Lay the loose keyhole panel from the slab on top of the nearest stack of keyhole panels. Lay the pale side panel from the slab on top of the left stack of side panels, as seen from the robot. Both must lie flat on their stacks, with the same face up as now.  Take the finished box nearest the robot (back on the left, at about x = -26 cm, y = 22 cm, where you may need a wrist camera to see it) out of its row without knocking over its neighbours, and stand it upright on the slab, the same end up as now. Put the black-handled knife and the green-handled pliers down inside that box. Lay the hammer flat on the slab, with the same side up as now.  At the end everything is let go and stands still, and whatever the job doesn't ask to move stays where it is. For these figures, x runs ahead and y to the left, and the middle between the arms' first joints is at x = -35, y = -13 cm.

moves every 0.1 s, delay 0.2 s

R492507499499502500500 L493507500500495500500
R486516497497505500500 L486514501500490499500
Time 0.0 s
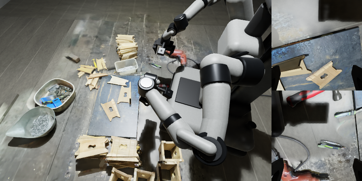C555 R545665436499600501406498534089e613577468 L518665350501600502467502406089e554608273

R472526495494512502489 L476523502500480499500e498509505
R466535492491518503490 L473529502500473499500e499509506
R460541489487524505474 L471527503501469500500
R460543486485527506481e482563492 L471524504501466500500
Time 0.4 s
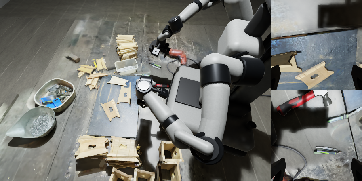C555 R533671436493600496412496548077e608588468 L510673350501600501491501400089e554612274

R463543487486529508471e489567486 L477526504501465499500e501516508
R464541487487529510484 L478525502501465499500e499512509
R466542486487530511480 L477521503501466500500
R467543486488530511491 L474519504501465500500
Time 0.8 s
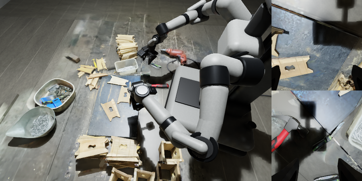C555 R514683434472595485438494579038e602612463 L499682349500600501540501408089e554618278

R468545483490528511494 L480522506501466499500e496521519
R464544482491527513500 L484525505500466498500e494517521
R466537483493523512500 L481522505500466499500
R472533487495518509500 L475517506501465500500
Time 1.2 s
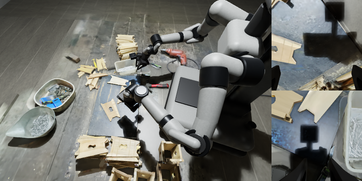C555 R498698433449586491476496597028e601636449 L489690349499600500580500439089e553625284

R480525489497512506500 L479520507502467499500e488516531
R485518493499508504500 L482523508501468498500e486511533
R493510496499504502500e496510481 L480519507501472499500
R499505497e500508486 L481515510501476500500
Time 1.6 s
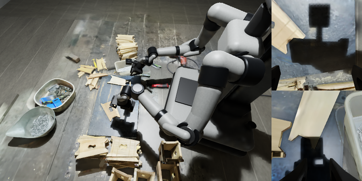C555 R489708430440580499495498600028e598647435 L480698348499600499599500485089e550632295

R503504495 L487512509501483500500
R503505493 L490509507501487500500e490499518
R503504494 L493504505501493501500e492496508
R503504495 L498501505
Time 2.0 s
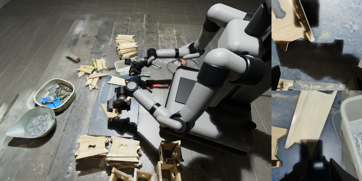C555 R487708431438579500498498600028e597649432 L473703349499600499599501513089e546634304

R503503497 L503503505
R501502498 L504504505
L504504505
L504504505
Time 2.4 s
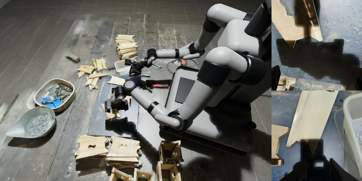C555 R488709430439579499497499600028e597649432 L472702348497600499599503515089e545633305

L503503504
L502502502
L501502500
hold
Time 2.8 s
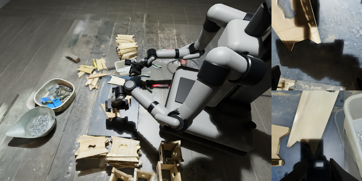C555 R488709430439579499497499600028e597649431 L472703350498600499599502515089e545634306

R496507498500502501500 L497508501500497499500
R493515496500504501500 L492514503500493499500
R490522493500505502500 L486520505501486500500
R489523493500505503500 L479520506501481501500
R492519495500504502500e491505480 L480520506501481501500
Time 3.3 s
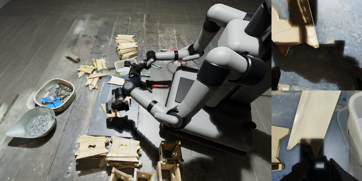C555 R486714428438579501500499600028e595650428 L472710350501600499597499524089e544635313

R496515499e494504485 L483519509501484501500
R497510499 L489515508500490501500
R498508499 L493511506500496501500
R498504502 L494506504
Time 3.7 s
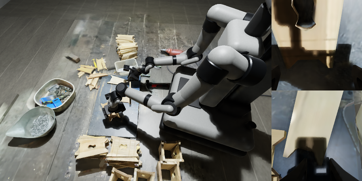C555 R484721427438578503504499600028e592651422 L466719351501600499589499546089e541636327

R498504502 L495504499
R497503502 L495503498
R498503502 L496503499
R496500503e499502494 L496502499
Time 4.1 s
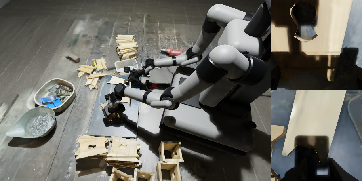C555 R485725426438579503504499600028e591651421 L466723352501600500589499546089e540634332

R497501503e499502494 L496501498
R497500501500500501472 L497502498
R500501499500500501472 L497502498
R499500500500500501485 L499502498500499500467
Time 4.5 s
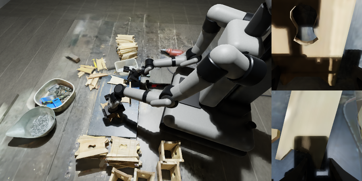C555 R484724428437578504504499600015e591651420 L465723352500600500589500546089e539633334

R499500501500500501489 L500502497500499500467
R499500501500500501489 L501502498500500499480
R499500500500500501489 L502502498
L501502498
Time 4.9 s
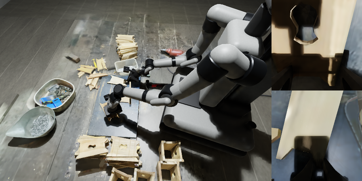C555 R484725428437577504504499600012e591651420 L464723352499600500588501547053e539633335

L501502497
L501502497
L502502497
L502502497
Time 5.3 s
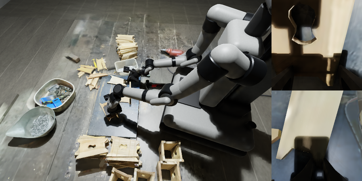C555 R483724428437577504504499600012e591651420 L464723353499600500589501546055e538632335

L502501498
L502501500
L502502500
L502501501
L502502498
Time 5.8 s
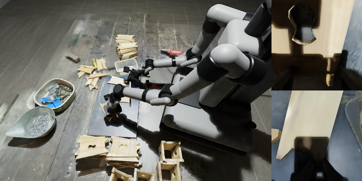C555 R483724428436577504504499600012e591651420 L464724352499600500589501546055e539633335

L501501498
L502501499
L502502498
L502501499
R500493500 L502499500
R500487500 L502496500
R500476500 L502497498500500499535
R501469501 L498496496500501500535
R500460501 L494497495500501500522
R501456501 L492497496
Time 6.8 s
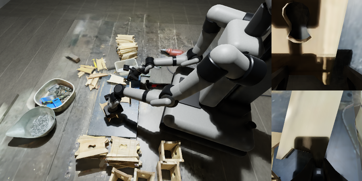C555 R483716428436577504504499600012e593652421 L465723352500600499589500546085e539633334

R504459513501498499490 L491496498
R507465524501497499490e508497516 L492497501
R513474544501495499490e513493529 L494501502
R514474558501494500490 L496503502
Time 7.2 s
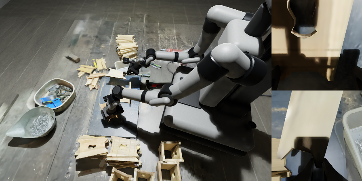C555 R485702430437578501501500600012e597651427 L463723350501600500589499546088e537630335

R518481567501492499490 L499505502
R518484567501491500490 L501506502
R517487567502491501490 L503505502500500500468
R517490567502491500490 L505505502500500499468
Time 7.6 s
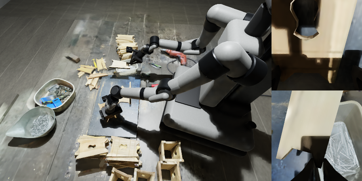C555 R491694453437577494491500600012e603645441 L460724350499600500589501546088e535627339

R517494566501492499490 L505504501500500499480
R500500500500500500490 L500500500500500500500
R500500500500500500490 L500500500
R495500485496495501490
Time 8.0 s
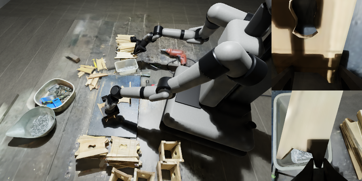C555 R498692478438579496487495599012e607637452 L460724350497600498589503545055e535627340

R507503514 L502501501
R502496513503502500490 L502501501
R497495500 L502502500e499499502
R498496500 L502501500e499497503
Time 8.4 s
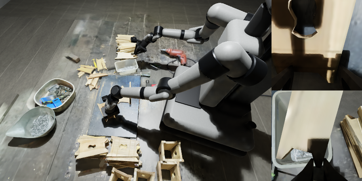C555 R497694473438578489482500598012e607637452 L460724350497600498589503545055e535627340

R499497499 L501500501
R499497500
R500499500
hold
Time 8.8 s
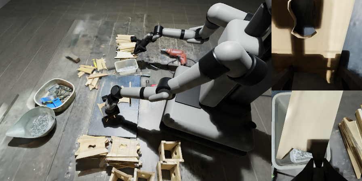C555 R497693473438578489482499598012e607637453 L460724350497600499589503545055e535627339

hold
hold
hold
hold
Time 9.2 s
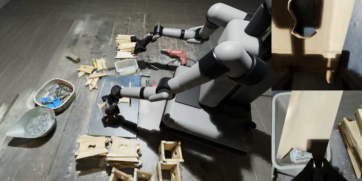C555 R497693473438578489482499598012e607636453 L460724350497600499589503545055e535627338

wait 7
R501500508 L500494500
R503501516 L500489500
R505500528499498500490 L497483496505500503511
R507498540500497500490 L492476492510500506511
R508496544 L492477490514500508522
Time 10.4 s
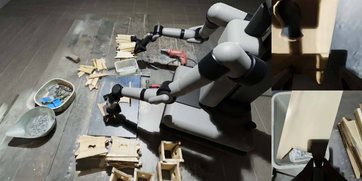C555 R497694476438578487480501598012e607635454 L462721352498600503589501545060e538631332

R506494539501497501490 L495483489514500508517
R504496526500497501490 L497489493512500506516
R504498521 L495490495508500505508
R502499511 L494491498504500504505
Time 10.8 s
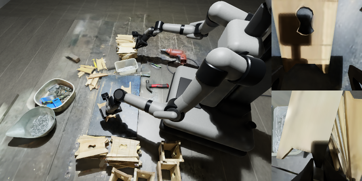C555 R500693491439578486478501598012e605631457 L461715351490597522589500545084e545639318

R500498504 L493492499501500503500
L493493498
L492493498
L492493498
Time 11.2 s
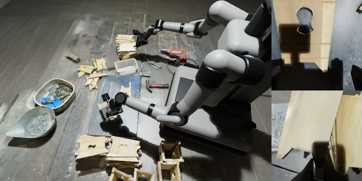C555 R500693493439578486477500597012e605629458 L461714351488596525589499545087e547640315

L493493498
R500499502 L494495499
L495496499
L497497500
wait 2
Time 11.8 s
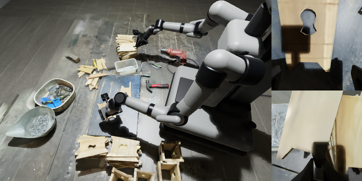C555 R500693493438577485477500597012e604629458 L460713350487596526589500545087e547640315

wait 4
R501500510 L498504500504500502500
R503500521 L495508500508501503500
R504499533501502500490 L496512500512500504500
R503497538 L498515502514500505500
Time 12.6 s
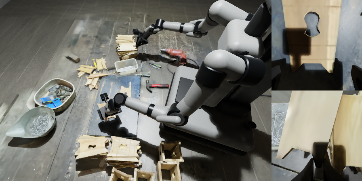C555 R502693498439578486477500597012e603627458 L457712350483594530590502544087e548641315

R500502527 L501519501511500503500
R497506515 L503522501506500501500
R494510500 L501515503503500500500
R494510495 L501511504
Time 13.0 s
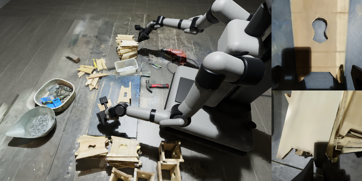C555 R504694512439578489479498598012e596623459 L456718349478588543590501544087e550643316

R496508495 L499505502
R497505497 L499504501
R497504497499500501514 L500504500
R497504497499500501511 L500503501
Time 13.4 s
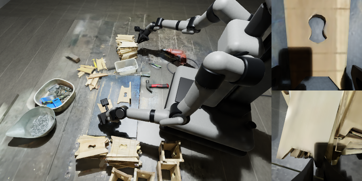C555 R504697512439578488479499598012e592623458 L456721350478587544590500544087e549643317

R497503496500500500509
R497502495
R498502497
R500503498
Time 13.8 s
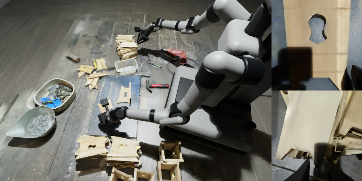C555 R503697512438577488479498598022e591622457 L456721350479587544590500544087e549643318

R500504497
R500502498
hold
hold
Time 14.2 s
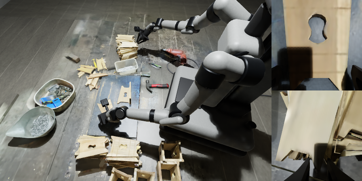C555 R503697512438578488479498598022e591622457 L456722350479587544590500544087e549643318

hold
R500502499
hold
hold
hold
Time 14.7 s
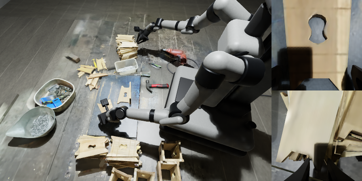C555 R502697511438578488479498598022e591622457 L456722350479587544590500544087e549643318

hold
L501500501
L502501502
L502504502
L503507501
L502507501
L501506500
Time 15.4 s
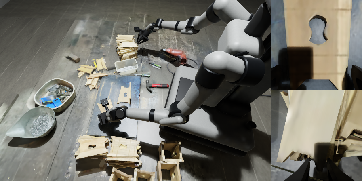C555 R503698511438578488479499598022e591623457 L456723351478587545590500544087e549643318

L500504500
L499503501
L499502500500499500469
L500501499500499500469
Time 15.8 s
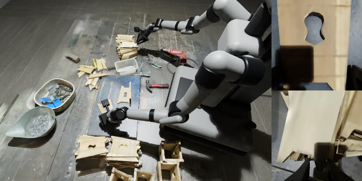C555 R503698511438578488479499598022e590623457 L456725351478587545590499544087e548642319

L500500500500500500479
L500500499499500500480
L500500499499500500480
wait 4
L500494499
L500488499
L501476502
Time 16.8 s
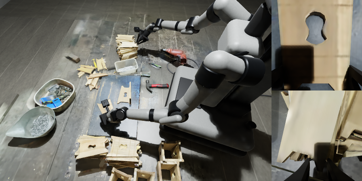C555 R503698511438578488479499598022e590623457 L456725351478587544589499546078e549643319

L502469500
L503458496501497500490
L506452495501493500490
L514448486501488500490
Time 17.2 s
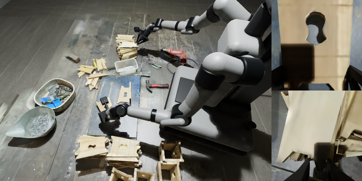C555 R503698511438578488479499598022e590623457 L456712350476587543588500548078e553645314

L520449476501485499490
L527459463501482499490
L531466456500481499490
L537478453500480499490
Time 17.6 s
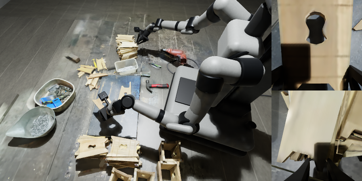C555 R503698511438578488479499598022e590623457 L462691342467586538576501565078e562648307

L539485453501479499490
L539493450500478499490
L540497451500479499490
L539501452501480499490
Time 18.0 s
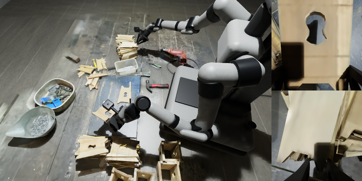C555 R503698511438578488479499598022e590623457 L476683322457587526552500586078e576652302

L539503452501481499490
L536507457502485499490
L532508462502488500490
L527510470501492500490
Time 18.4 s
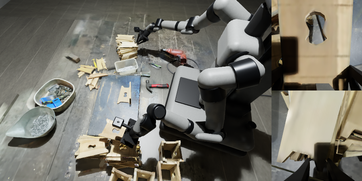C555 R503698511438578488479499598022e590623457 L491683301452587513527500596078e590656303

L523509476501494500490
L514510485502497500490
L508510492e507505519
L502510501e502505519
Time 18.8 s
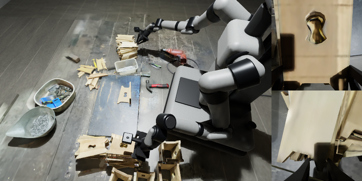C555 R503698511438578488479499598022e590623457 L500687288451587507515501599078e598657308

L501510501
L499508504
L499506503
L499505503500501500514
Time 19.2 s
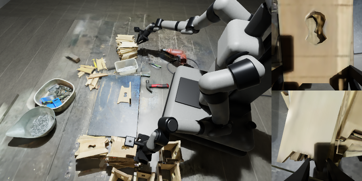C555 R503698511438578488479499598022e590623457 L501690288451587509516499599078e600659312

L499505503500501500513
L499504504501501500511e499502509
L499503503e498502509
L499502505
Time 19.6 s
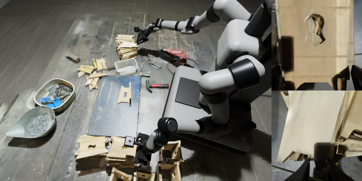C555 R503698511438578488479499598022e590623457 L501691288450587507516501599088e600659314

L498501505
L499501504
L499501504
L499501503
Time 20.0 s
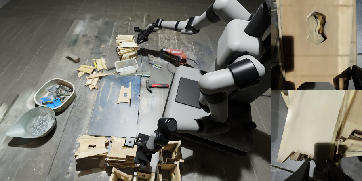C555 R503698511438578488479499598022e590623457 L501691288451587508516500599088e600659315

L499501502
hold
hold
hold
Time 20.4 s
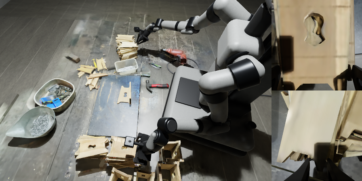C555 R503698511438578488479499598022e591623457 L500691289451587509517500599088e599659315

hold
R500494500 L500494500
R500488500 L500488500
R502481500500495498500 L492486502499502500500
R508480502502490494500 L483485504498506501500
R512482496503484491500 L472484514498513500500e476496481
R511479492505479490500 L467483520498518499500e471492476
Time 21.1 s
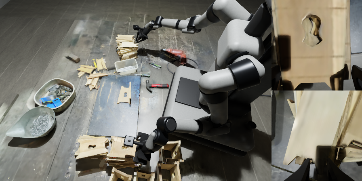C555 R503693509441579483472500596022e593621459 L498688291451587512520498598088e596658311

R512480490506476490500 L466484532498526499500
R515484488507475489500 L468483538497531499500
R516489488507479491500 L477489544498534498493
R514490488506482493500 L483491543497534498493
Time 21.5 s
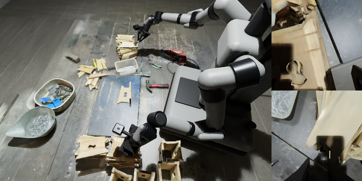C555 R508687504461588473443500582022e596615463 L486683303460588525551499586088e586655302

R513491492505487495500 L489494541497534499489e477477467
R512492494504491496500 L493496541497534499494e475474466
R507494497502496498500 L495498534495533500492
R506500499 L496499535495533500495
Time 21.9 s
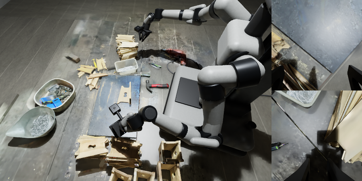C555 R511682499472592474427498569022e599611466 L481681323479589540586498551075e577648292

R504503499 L500500536496534500492e470471481
R504503499 L501499535497534500495e467467482
R503502500 L499499531496533502492
R503501500 L499499532496533502495
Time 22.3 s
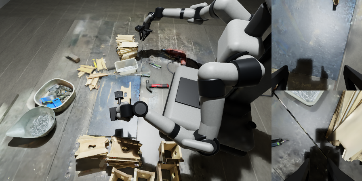C555 R512682499473593474426498568022e601610466 L482682339500591541600498504066e566639286

R502501500 L503500534497533502492e465472503
L503501533497533503494e465471507
L500499532497532504491
L500499535498532504495
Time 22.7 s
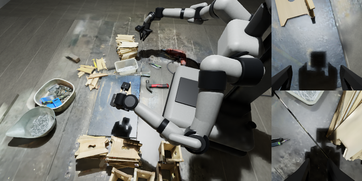C555 R513682499474593474427498568022e601610466 L485685354518593533590498456055e553630288

L506502542499533503492e471488530
L510504544499534503494e471486533
L509504544499533504492
L508503547500533505495
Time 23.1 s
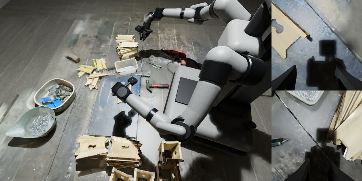C555 R513682499474593474427499568022e601610466 L489688368528594518559498420045e542624298

L519509553500533504500e481493548
L526514557501532503500e483492552
L527515557502523502500
L527515558502514502500
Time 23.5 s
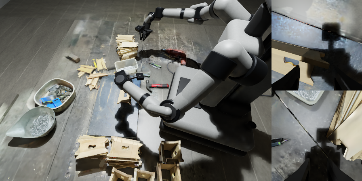C555 R513682499474593474427499568022e601610466 L497694386529596503516498401040e535623315

L537521555501507501500
L544526551e507507531
L541527538e506505522
L532523526
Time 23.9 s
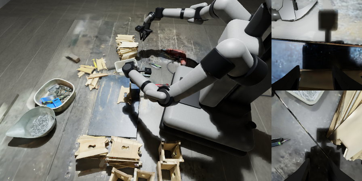C555 R513682499474593474427499568022e601610466 L510702408528596500503499400040e535625330

L520514519
L519514511
L513510506
L504504503
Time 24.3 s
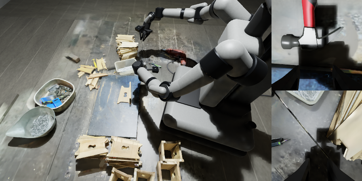C555 R513682499474593474427499568022e601610466 L521709415527596500503499400040e538628336

L498501501
L498500501
L498500501
L498500501
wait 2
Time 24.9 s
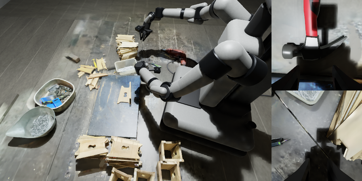C555 R513682499474593474427499568022e601610466 L522710416528596500503499400040e539629337

hold
L507505502
L514510503
L528519504500499500500
L537524506
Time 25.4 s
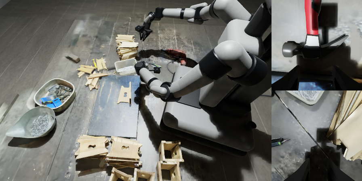C555 R513682499474593474427499568022e601610466 L523712416527596500505499400040e540630337

L533524506
L523522504
L512517505
L506516501
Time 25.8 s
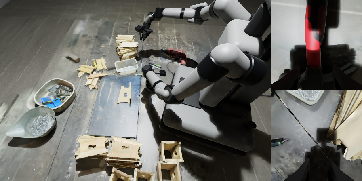C555 R513682499474593474427499568022e601610466 L534721418526596501505500400040e544635337

L504513500
L502509501
L501505503
L501504503
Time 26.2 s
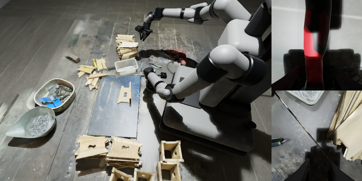C555 R513682499474593474427499568022e601610466 L535726417526596500505499400040e545636340

L502504502
L501504501
L500504501
L501504501
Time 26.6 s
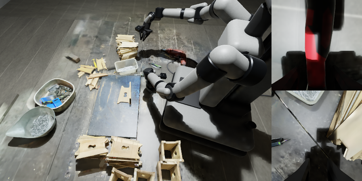C555 R513682499474593474427499568022e601610466 L535728418526597501505499400040e546636342

L502502501501500499467
L502500501501500499467
L501500501501500499481
L500500500500499499484
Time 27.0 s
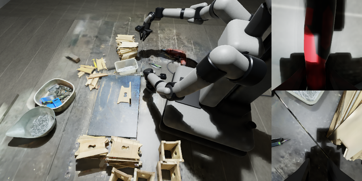C555 R513682499474593474427499568022e601610466 L536729418526596501505500400024e546636342

L500500500500499499484
L500500500500500500484
hold
hold
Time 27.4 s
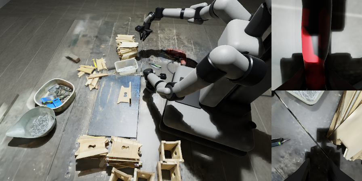C555 R513682499474593474427499568022e601610466 L535729418527596501505500400024e546636341

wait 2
L500494500
L500487500
L498475498500498500490
L495465497500496500490
L484457487501492501490
L477454478501490501490
L467457465500486501490
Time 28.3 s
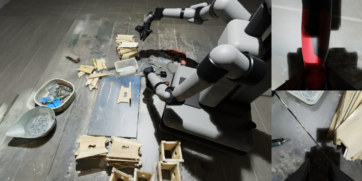C555 R513682499474593474427499568022e601610466 L534717416527596504513500401024e544635331

L460463456498483501490
L455467453498480501490
L455470454499479501490
L457476453500478500490e496475459
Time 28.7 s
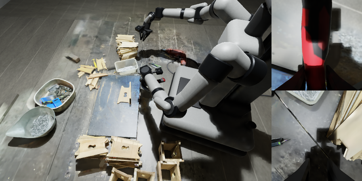C555 R513682499474593474427499568022e601610466 L520703401525596509536500407024e541629314

L457479454500477500490e498475463
L454482454500476502490
L452484453500475502490
L456490454501476501490
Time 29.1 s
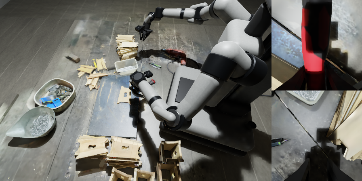C555 R513682499474593474427499568022e601610466 L502695382521596516564499423024e540621300

L458496454501476500490
L458503453500477500490
L456508452500477500490
L457517453500478501490
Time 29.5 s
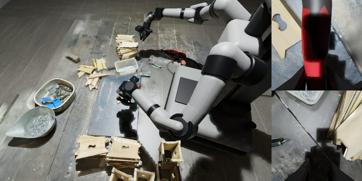C555 R513682499474593474427499568022e601610466 L485693364514596524586500448024e542618292

L458524456500480501490
L468534466500483500490
L475538480501487500490
L485538494502492500490
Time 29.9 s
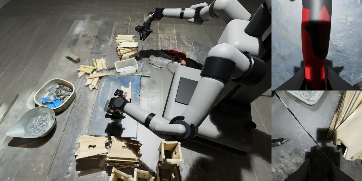C555 R513682499474593474427499568022e601610466 L469704342506597524597499478024e542620294

L489534503502494501490
L493526505501496501490
L495517508
L495508508
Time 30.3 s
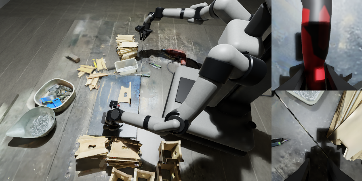C555 R513682499474593474427499568022e601610466 L466720338505597525599498488024e541627303

L492502507
L492499505
L491497506502500503490
L493498504501500502518
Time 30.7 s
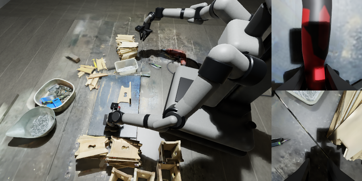C555 R513682499474593474427499568022e601610466 L466724339505596526599498488024e540629308

L494499502500500502518
L494497503500501501515
L496497503
L498498502e502502500
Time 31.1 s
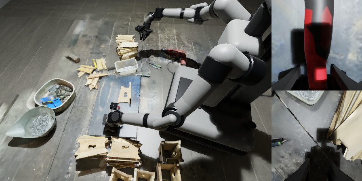C555 R513682499474593474427499568022e601610466 L464724340503596527599500488040e539629309

L499499502
L502501501
L501500503
L500498503
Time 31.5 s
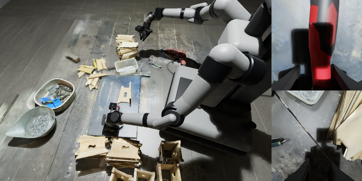C555 R513682499474593474427499568022e601610466 L464725339503596526599500489040e539629310

L500499502
hold
L501501498
hold
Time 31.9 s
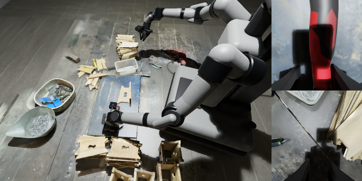C555 R513682499474593474427499568022e601610466 L463724340503596527599500488040e539629310

hold
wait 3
R507506495502495499500 L499493500
R513512490503491498500 L500486500
R522520484507483495505 L502475497
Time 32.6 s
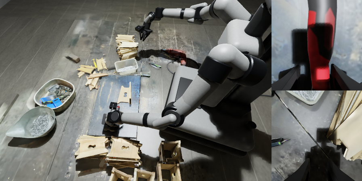C555 R513682499475593474426498567022e602610467 L464724341503596526599500488040e540629308

R528523482510477493505 L504467491499498500500
R528521481513471493509 L516461482497498500500
R526519484514469494506 L526457476496498499500
R524517486515469496509 L539459465495498498500
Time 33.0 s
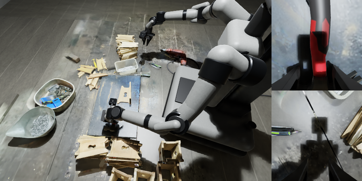C555 R522691491490598480409499541028e607609468 L465710341502596527599501489040e544624296

R523517486515469498506 L545462457494497498500
R523516486515469499509 L551467454493496499500
R523516487515469500506 L551471453492496499500
R522515487515469502508 L552474452492496499500
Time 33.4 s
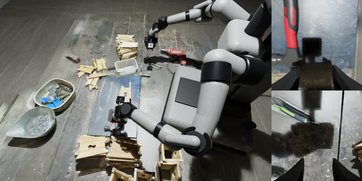C555 R531698485498600500400498498038e612606469 L483694329503598522600498492040e551607277

R521515486514469504505 L553477452493496499500
R520514487512474504500 L554481449493497499500
R518513489510478503500 L555483450493497499500
R513510493507484503500 L551485454495498500500
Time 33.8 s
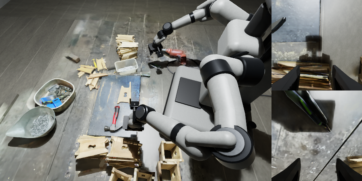C555 R538703479489598519410498457045e617603470 L505685313505599515600496496040e557578269

R510507494504488503500 L548487457496498501500
R506503497502494502500 L542494462497499501500
R503502499 L535499469
L522503479
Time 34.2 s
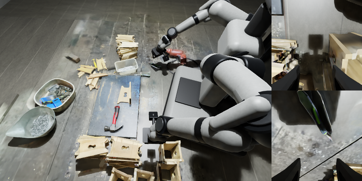C555 R542706477483596523418499442045e620602470 L527682296506599510600494499040e562557274

L518506483
L508504491
L502501493
L497500495
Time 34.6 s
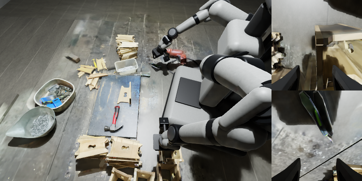C555 R542706477482596523418499442045e621602470 L535683292506599511600494498040e563553276

L497500495
L497499495
L497499496
L498500498
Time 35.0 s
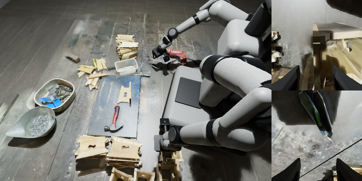C555 R542707477482596523419499442045e621602470 L535683292506599511600495498040e563553276

L499500498
hold
hold
hold
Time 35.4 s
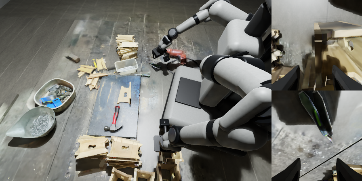C555 R542707477482596523419499442045e621602470 L534683291505599510600495498040e563553276

hold
R505504496502496501500 L504509499
R510508491503492502500 L508517497500502500500
R517512484505485503511 L508529498
R520513482507480505511 L506537503
R519516485507478507508 L503533505
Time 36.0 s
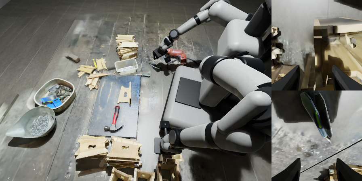C555 R545709474475593526426499433049e623602470 L536688289504599509600496496040e562557274

R517520488507477508500 L499525506
R511527492505483506500 L498516504
R509533496502490503500 L497512502
R503528497500496502500 L499508502
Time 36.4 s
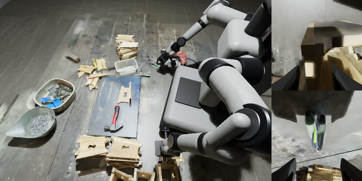C555 R550716470458587525450500414057e626605469 L537699289505599509600495497040e560567271

R498520495 L498507502
R496513498 L497505502
R496509500 L497505502
R497507499 L497503501500500500460
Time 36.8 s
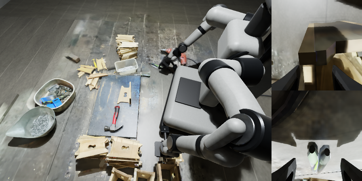C555 R552725469456587523453500412057e627611467 L537701289506599510600495497040e560570270

R499507498 L498502502500500500460
R499506500 L497501502500500500474
R498505500 L498501502501500500490
R499505499 L498501502501500500490
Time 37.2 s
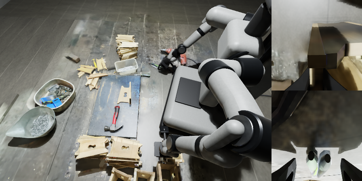C555 R552728469455586523453500412057e626614466 L537702289505599510600495497011e560570270

R499505499 L499501501500500500490
R499504499500500499460
R499501500500500499460 L499501502
R499500500500500500470 L500500502
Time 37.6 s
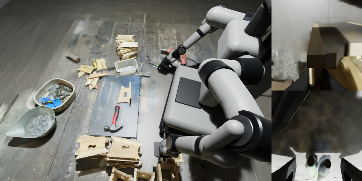C555 R552729469455586523453500412044e626615465 L536702289505599510600495497011e560570270

R500500500500500500482 L500500502
R499500500500500500482
R499500500500500500482
hold
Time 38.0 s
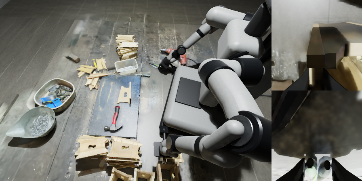C555 R551729468455586523453499412033e626616465 L536702289505599510600495497011e560569270

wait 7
L500494502
L500488501
L497476502
L495465504
L486456513500502500490
L480451519
L472448528500503501490
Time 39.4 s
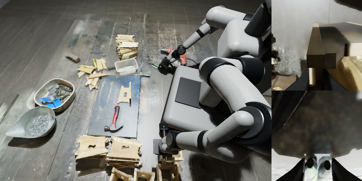C555 R551729468455586523453499412033e626616465 L534691292506599509600495495011e562561272

L465446532499505502490
L462448536500505501490
L464451538500505501490e511497495
L462455540500505501490e504510490
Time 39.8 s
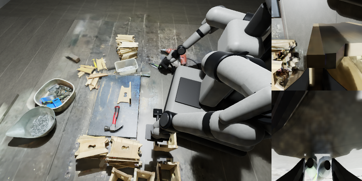C555 R551729468455586523453499412033e626616465 L522672304506599509599495490011e565553274

L462457549502506501490
L459460550502507501490
L461464549502506500490
L460473551502505500490
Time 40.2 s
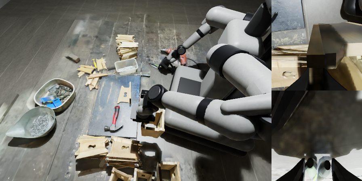C555 R551729468455586523453499412033e626616465 L506655320506600507599495484011e562561272

L456478549501503500490
R500494500 L461494550502502499490
R500488500 L463504554504502499490e459553538
R493486501499503497490 L470519545503502500490e468526537
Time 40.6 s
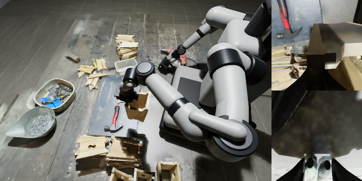C555 R551729468455586523453499412033e626615465 L489646337506600507598495479011e550583274

R485486506498507496490 L473524533
R474481498495512493490 L481541518500501503490
R465476490492517491490 L493559508
R459471481489522491490 L504567504e500524511
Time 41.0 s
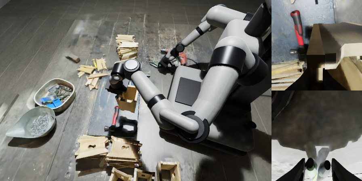C555 R550725470466591525444502417033e623613466 L477658350505599509598497479011e540599285

R462471479487525490490 L504564501e501522510
R470475475484525490490 L499549501
R473478474483525491490 L498541503
R478480478483527491490 L500535503
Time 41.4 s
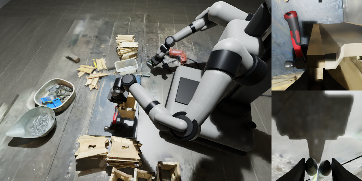C555 R536715461487598515420498440033e616615466 L479683350508599508598494479011e540609290

R478481477482527493490 L501531501
R478480477481527496490 L500521501500501500526
R480482477481527496490 L499514501500501501526
R481483476480527498490 L499506501500501501522
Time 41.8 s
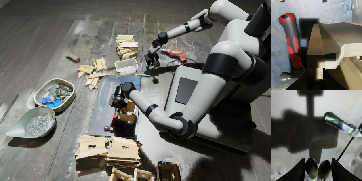C555 R528707452499600491403497475033e611618464 L479696351508599509598494479014e540616293

R481483474479527500490 L500503500
R483483474480527502490e503503499 L500501499
R483484469480526504490e506505499
R482481470481526506490 L500495498
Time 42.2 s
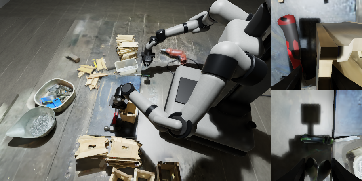C555 R519699443490594466401495515033e610621463 L478697351508599509597495478035e540617294

R483481470481527507490 L500489498
R481479466482527508490 L499477499
R480478460483526509490 L499466499
R477475452488518507490 L497464494
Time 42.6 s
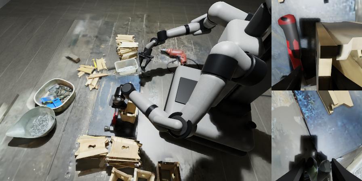C555 R510691431464580451415494552033e613626461 L478694351507599509597495478035e540615293

R474471445491511505490 L497469488500499500500
R471465443495505504490 L492475470499495500500
R470461441498501503490 L488477456499493500500
R470461441 L483480442499491500500
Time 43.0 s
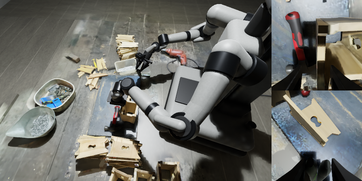C555 R501682413449571451428496569033e610634454 L477683348507599510598495480035e541608288

R470460443 L484485436499490500500
R472463443 L486491434499489499500
R476467444 L484493432499488500500
R481472449 L483492433499490500500
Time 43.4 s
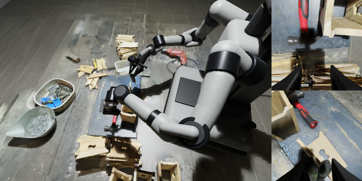C555 R490668390448570451428495569033e595637445 L470675326506599511600495492035e544601280

R485474455 L484491438499493500500
R489482468 L487492448499496500500
R493487475 L490492456
R497494487 L494494470
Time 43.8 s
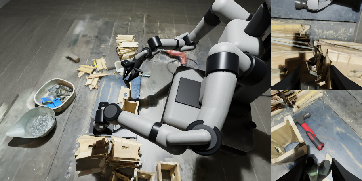C555 R484659373448569450427495569033e583637436 L463672302503599510600497503035e546597276

R500497494 L496495478
L499497489
L500498495
L501498499
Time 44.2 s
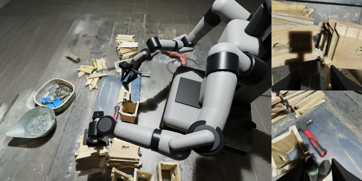C555 R483658370448569450427495569033e580637433 L461670293503599510600496504035e547595276

L501498499
L501498499
hold
hold
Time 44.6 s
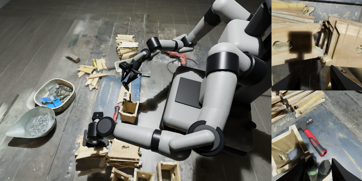C555 R483658370448569450427495569033e580637433 L461670293504599510600496504035e547595276

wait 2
R501494492499500499490
R503487485
R506482466496499497490
R509480453494499496490
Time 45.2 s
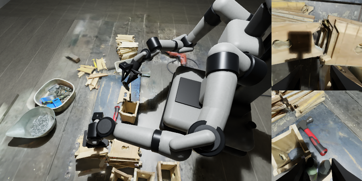C555 R484657368449571451428496569033e578637430 L461670292504599510600496504035e547595276

R511493446493499496490
R511510450494499496490
R508532469497500496490
R503539486
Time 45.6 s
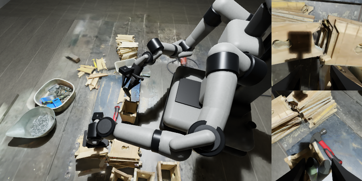C555 R487653349453569445427504568033e575639420 L461670292504599510600496504035e547595276

R501547495
R501554499e514509504
R503556502e512507505
R505551502
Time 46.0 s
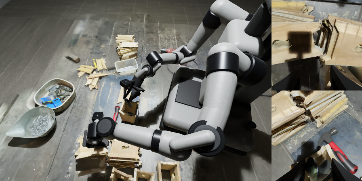C555 R487670345452569445428504569033e579643416 L461670292504599510600496504035e547595276

R502538500
R501530498
R502522498499499500514
R501515498499499500511
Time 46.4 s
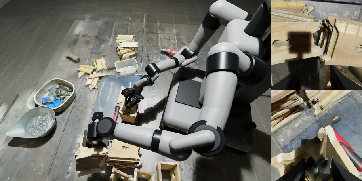C555 R488687347453570446428505569033e582645417 L461670292504599510600496504035e547595276

R501507497499499500509
R501503497
R502502498
R502501498
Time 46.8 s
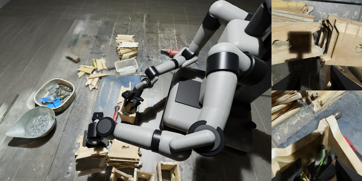C555 R488691347453570446428504569043e582645417 L461670292504599510600496504035e547595276

R502502498
R502502498
R502502499
hold
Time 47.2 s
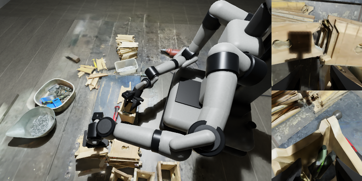C555 R488691346453570445427505569043e582645416 L461670292504599510600496504035e547595276

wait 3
R500494500
R500487500
R502476504501496498500
R504469508503493497500
R507469527507487496500
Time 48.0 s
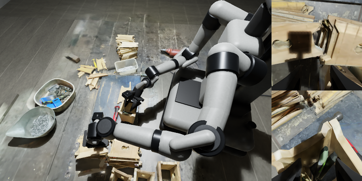C555 R489687345456570444426506567043e581643419 L461670292504599510600496504035e547595276

R513474540510483495500
R518489557515478493500
R521499562517474493500
R519504561518472495500
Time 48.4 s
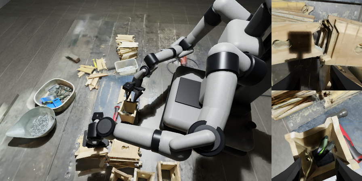C555 R495677357475579444412506548043e576631432 L461670292504599510600496504035e547595276

R516508561520472497500
R515509556520472499500
R513509552519472500500
R512511550519472502500
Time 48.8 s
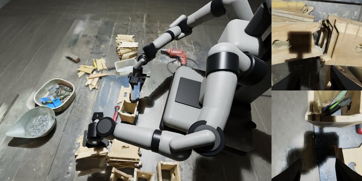C555 R504681378501592460400505508043e573611446 L461670292504599510600496504035e547595276

R513512549519472504500
R513513547518472506500
R512514546518472507500
R512515546517472509500
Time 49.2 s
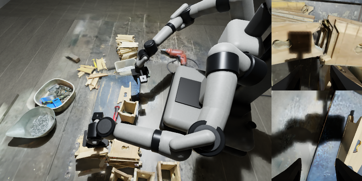C555 R510687396507599487405502468043e574600450 L461670292504599510600496504035e547595276

R511516545515472510500
R511517545513472512500
R511518544512473513500
R511517539509477512500
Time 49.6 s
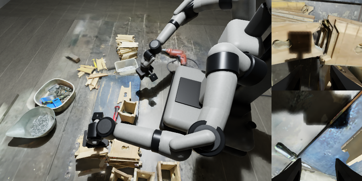C555 R516695413493599510426502432043e579594454 L461670292504599510600496504035e547595276

R509515533507480511500
R504511525505485509500
R504509521503490506500
R501503510501495504500
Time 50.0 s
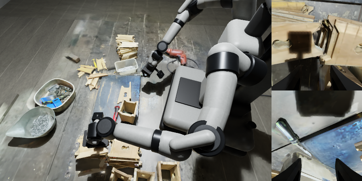C555 R520702426475595516449501414043e583591457 L461670292504599510600496504035e547595276

R500500504
hold
R497498500
R497498499
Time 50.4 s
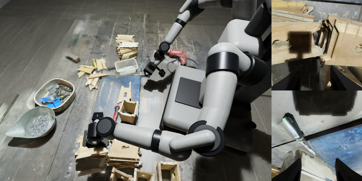C555 R521703429472595516453501412043e585591458 L461670292504599510600496504035e547595276

R497498499
R498498500
R498499500
R498499501
hold
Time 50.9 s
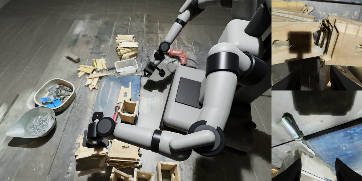C555 R520703428471594516453501412043e585591458 L461670292504599510600496504035e547595276

hold
R502507506501498501500
R505515513501495503500
R511527524503489506500
R518537529504484509500
R520539530503484508500
R518537526502486507500
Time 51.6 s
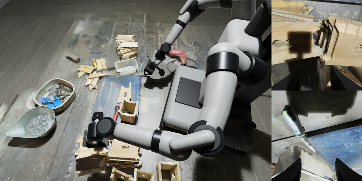C555 R521710436458590514467499405043e586594458 L461670292504599510600496504035e547595276

R510530515501492505500
R507526505500496501500
R503520495
R501515491
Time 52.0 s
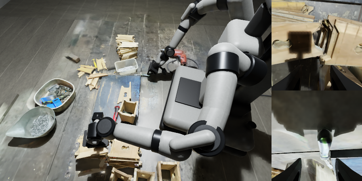C555 R527723447451587511479501402043e588601458 L461670292504599510600496504035e547595276

R499510496
R499508498
R499507497
R499507496
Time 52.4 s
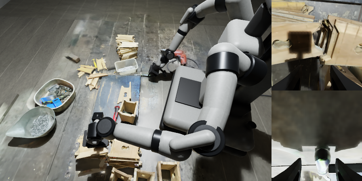C555 R527727445452587510481500402043e587606456 L461670292504599510600496504035e547595276

R500506496
R500506497
R499504497500500500463
R499502497500500501463
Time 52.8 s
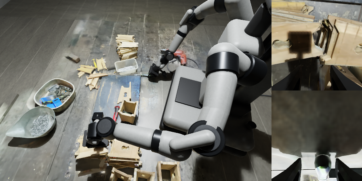C555 R527729445452587510481500402043e587607455 L461670292504599510600496504035e547595276

R499501497500500501477
R500502498500501500486
R501502498500501499486
R501501498500500499486
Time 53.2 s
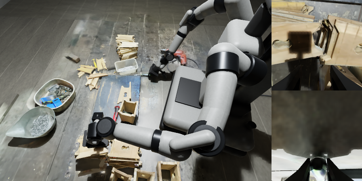C555 R527729445451586510481500402021e587608455 L461670292504599510600496504035e547595276

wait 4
R500495499
R500489499
R502482499
R502477505500502500490
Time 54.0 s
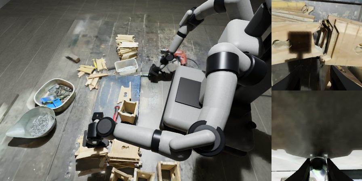C555 R526728442451587509481499402021e587606456 L461670292504599510600496504035e547595276

R506477499501505498490
R509478488501507496490
R507473471498512492490
R501465464497517489490
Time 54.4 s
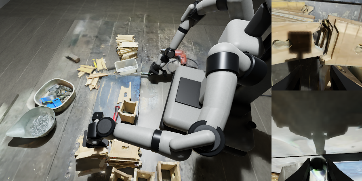C555 R528719440454588512476500403021e588599458 L461670292504599510600496504035e547595276

R493459460496521487490
R488458462496524487490
R489462461493526486490
R491465457491526486490
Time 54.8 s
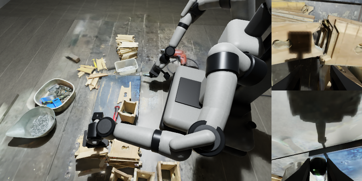C555 R528706424477596518449503414021e586594458 L461670292504599510600496504035e547595276

R489467462490527487490
R490469464488527487490
R490471464487528488490
R493473464486528489490
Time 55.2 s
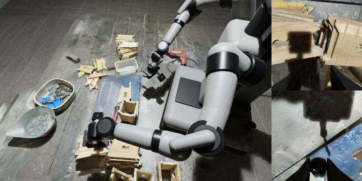C555 R523691408501600507421505439021e581593456 L461670292504599510600496504035e547595276

R493474463484527491490
R491474464484527492490
R490475465483527493490
R490474463482527495490
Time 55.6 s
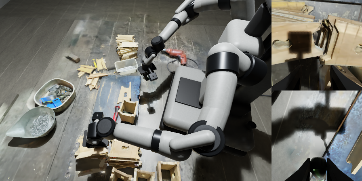C555 R519680394512598483404507473021e579597455 L461670292504599510600496504035e547595276

R489476464483527498490
R489477465483526499490
R490480468485522499490
R491483473487519500490
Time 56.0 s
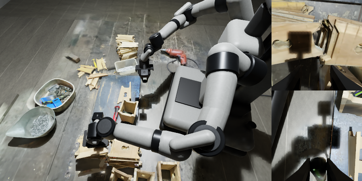C555 R513669379503590456401508509021e579605453 L461670292504599510600496504035e547595276

R493487479491515501490
R496490483493511501490
R499496491496506500490
R500499498
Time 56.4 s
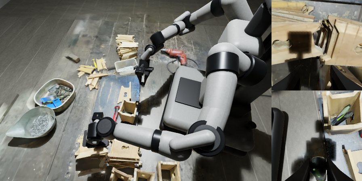C555 R510662370491582444405509528021e580614451 L461670292504599510600496504035e547595276

R501502502
R500501502
R500500502
hold
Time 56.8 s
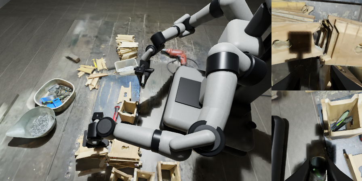C555 R510662369491581443405510529021e580617450 L461670292504599510600496504035e547595276

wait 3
R497491497500498501490
R494482493499496501490
R486469483496491503490
R479460475493486505490
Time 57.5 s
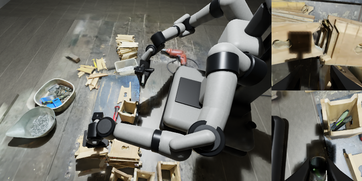C555 R510660368492581442405510528020e578615449 L461670292504599510600496504035e547595276

R472468466491482506490
R468479460491480507490
R469502459491482506490
R473516461491483504490
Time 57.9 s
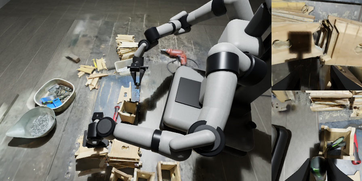C555 R499648356500574432400505506020e570612443 L461670292504599510600496504035e547595276

R484531474494488502490
R494539484496492501490
R500548492498496500490
R502556497
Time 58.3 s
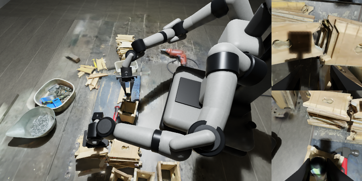C555 R491658346508567426401500489020e563616431 L461670292504599510600496504035e547595276

R503551498
R503545496
R502535495
R502529495
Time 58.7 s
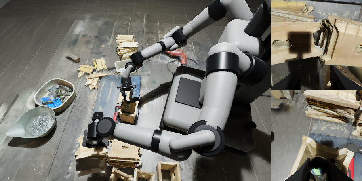C555 R491678347509567427401501489020e564622426 L461670292504599510600496504035e547595276

R500520497500499501514
R499514498500499501511
R500506497500499501509
R500502498
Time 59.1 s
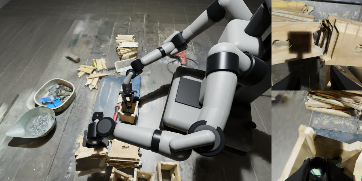C555 R491688346510567427401501488030e564625422 L461670292504599510600496504035e547595276

hold
hold
hold
hold
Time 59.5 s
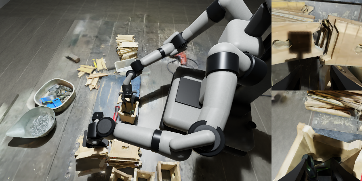C555 R491688346509567427401501488030e564625421 L461670292504599510600496504035e547595276

R501494499
R501488499
R500475501
R502469505
R507462519
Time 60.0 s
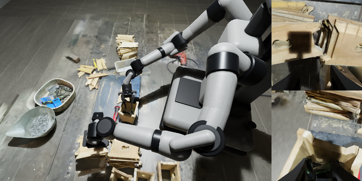C555 R491683344509567426401500488030e564624424 L461670292504599510600496504035e547595276

R512460530
R514468538
R513475538
R511483529
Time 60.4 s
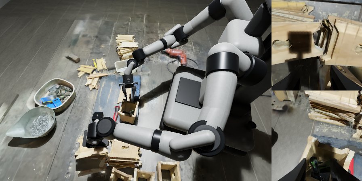C555 R494667352509566426401499487030e567620434 L461670292504599510600496504035e547595276

R507486521
R504492510
R502497505
R502500502
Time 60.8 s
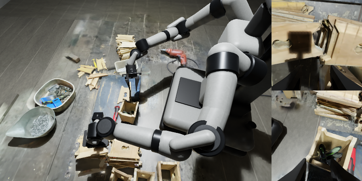C555 R497661359509567426401500487030e571617442 L461670292504599510600496504035e547595276

R502500502
R502500502
R501500502
R501500502
hold
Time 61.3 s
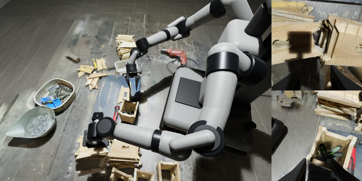C555 R498661360509567427401500487030e571616442 L461670292504599510600496504035e547595276

hold
hold
hold
hold
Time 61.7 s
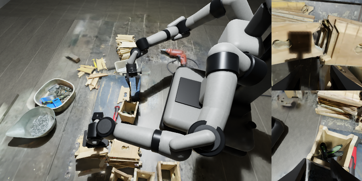C555 R498661360510567427401501487030e571616442 L461670292504599510600496504035e547595276

hold
hold
hold
hold
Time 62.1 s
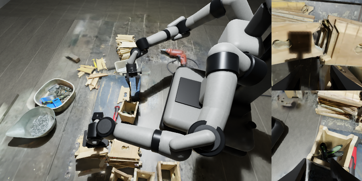C555 R498661360510567427401501487030e571616442 L461670292504599510600496504035e547595276

hold
hold
hold
hold
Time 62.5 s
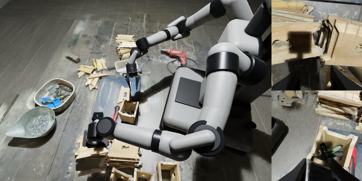C555 R498661360510567427401501487030e571616442 L461670292504599510600496504035e547595276

hold
hold
hold
hold
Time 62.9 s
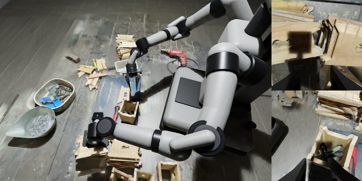C555 R498661360510567427401501487030e571616442 L461670292504599510600496504035e547595276

done
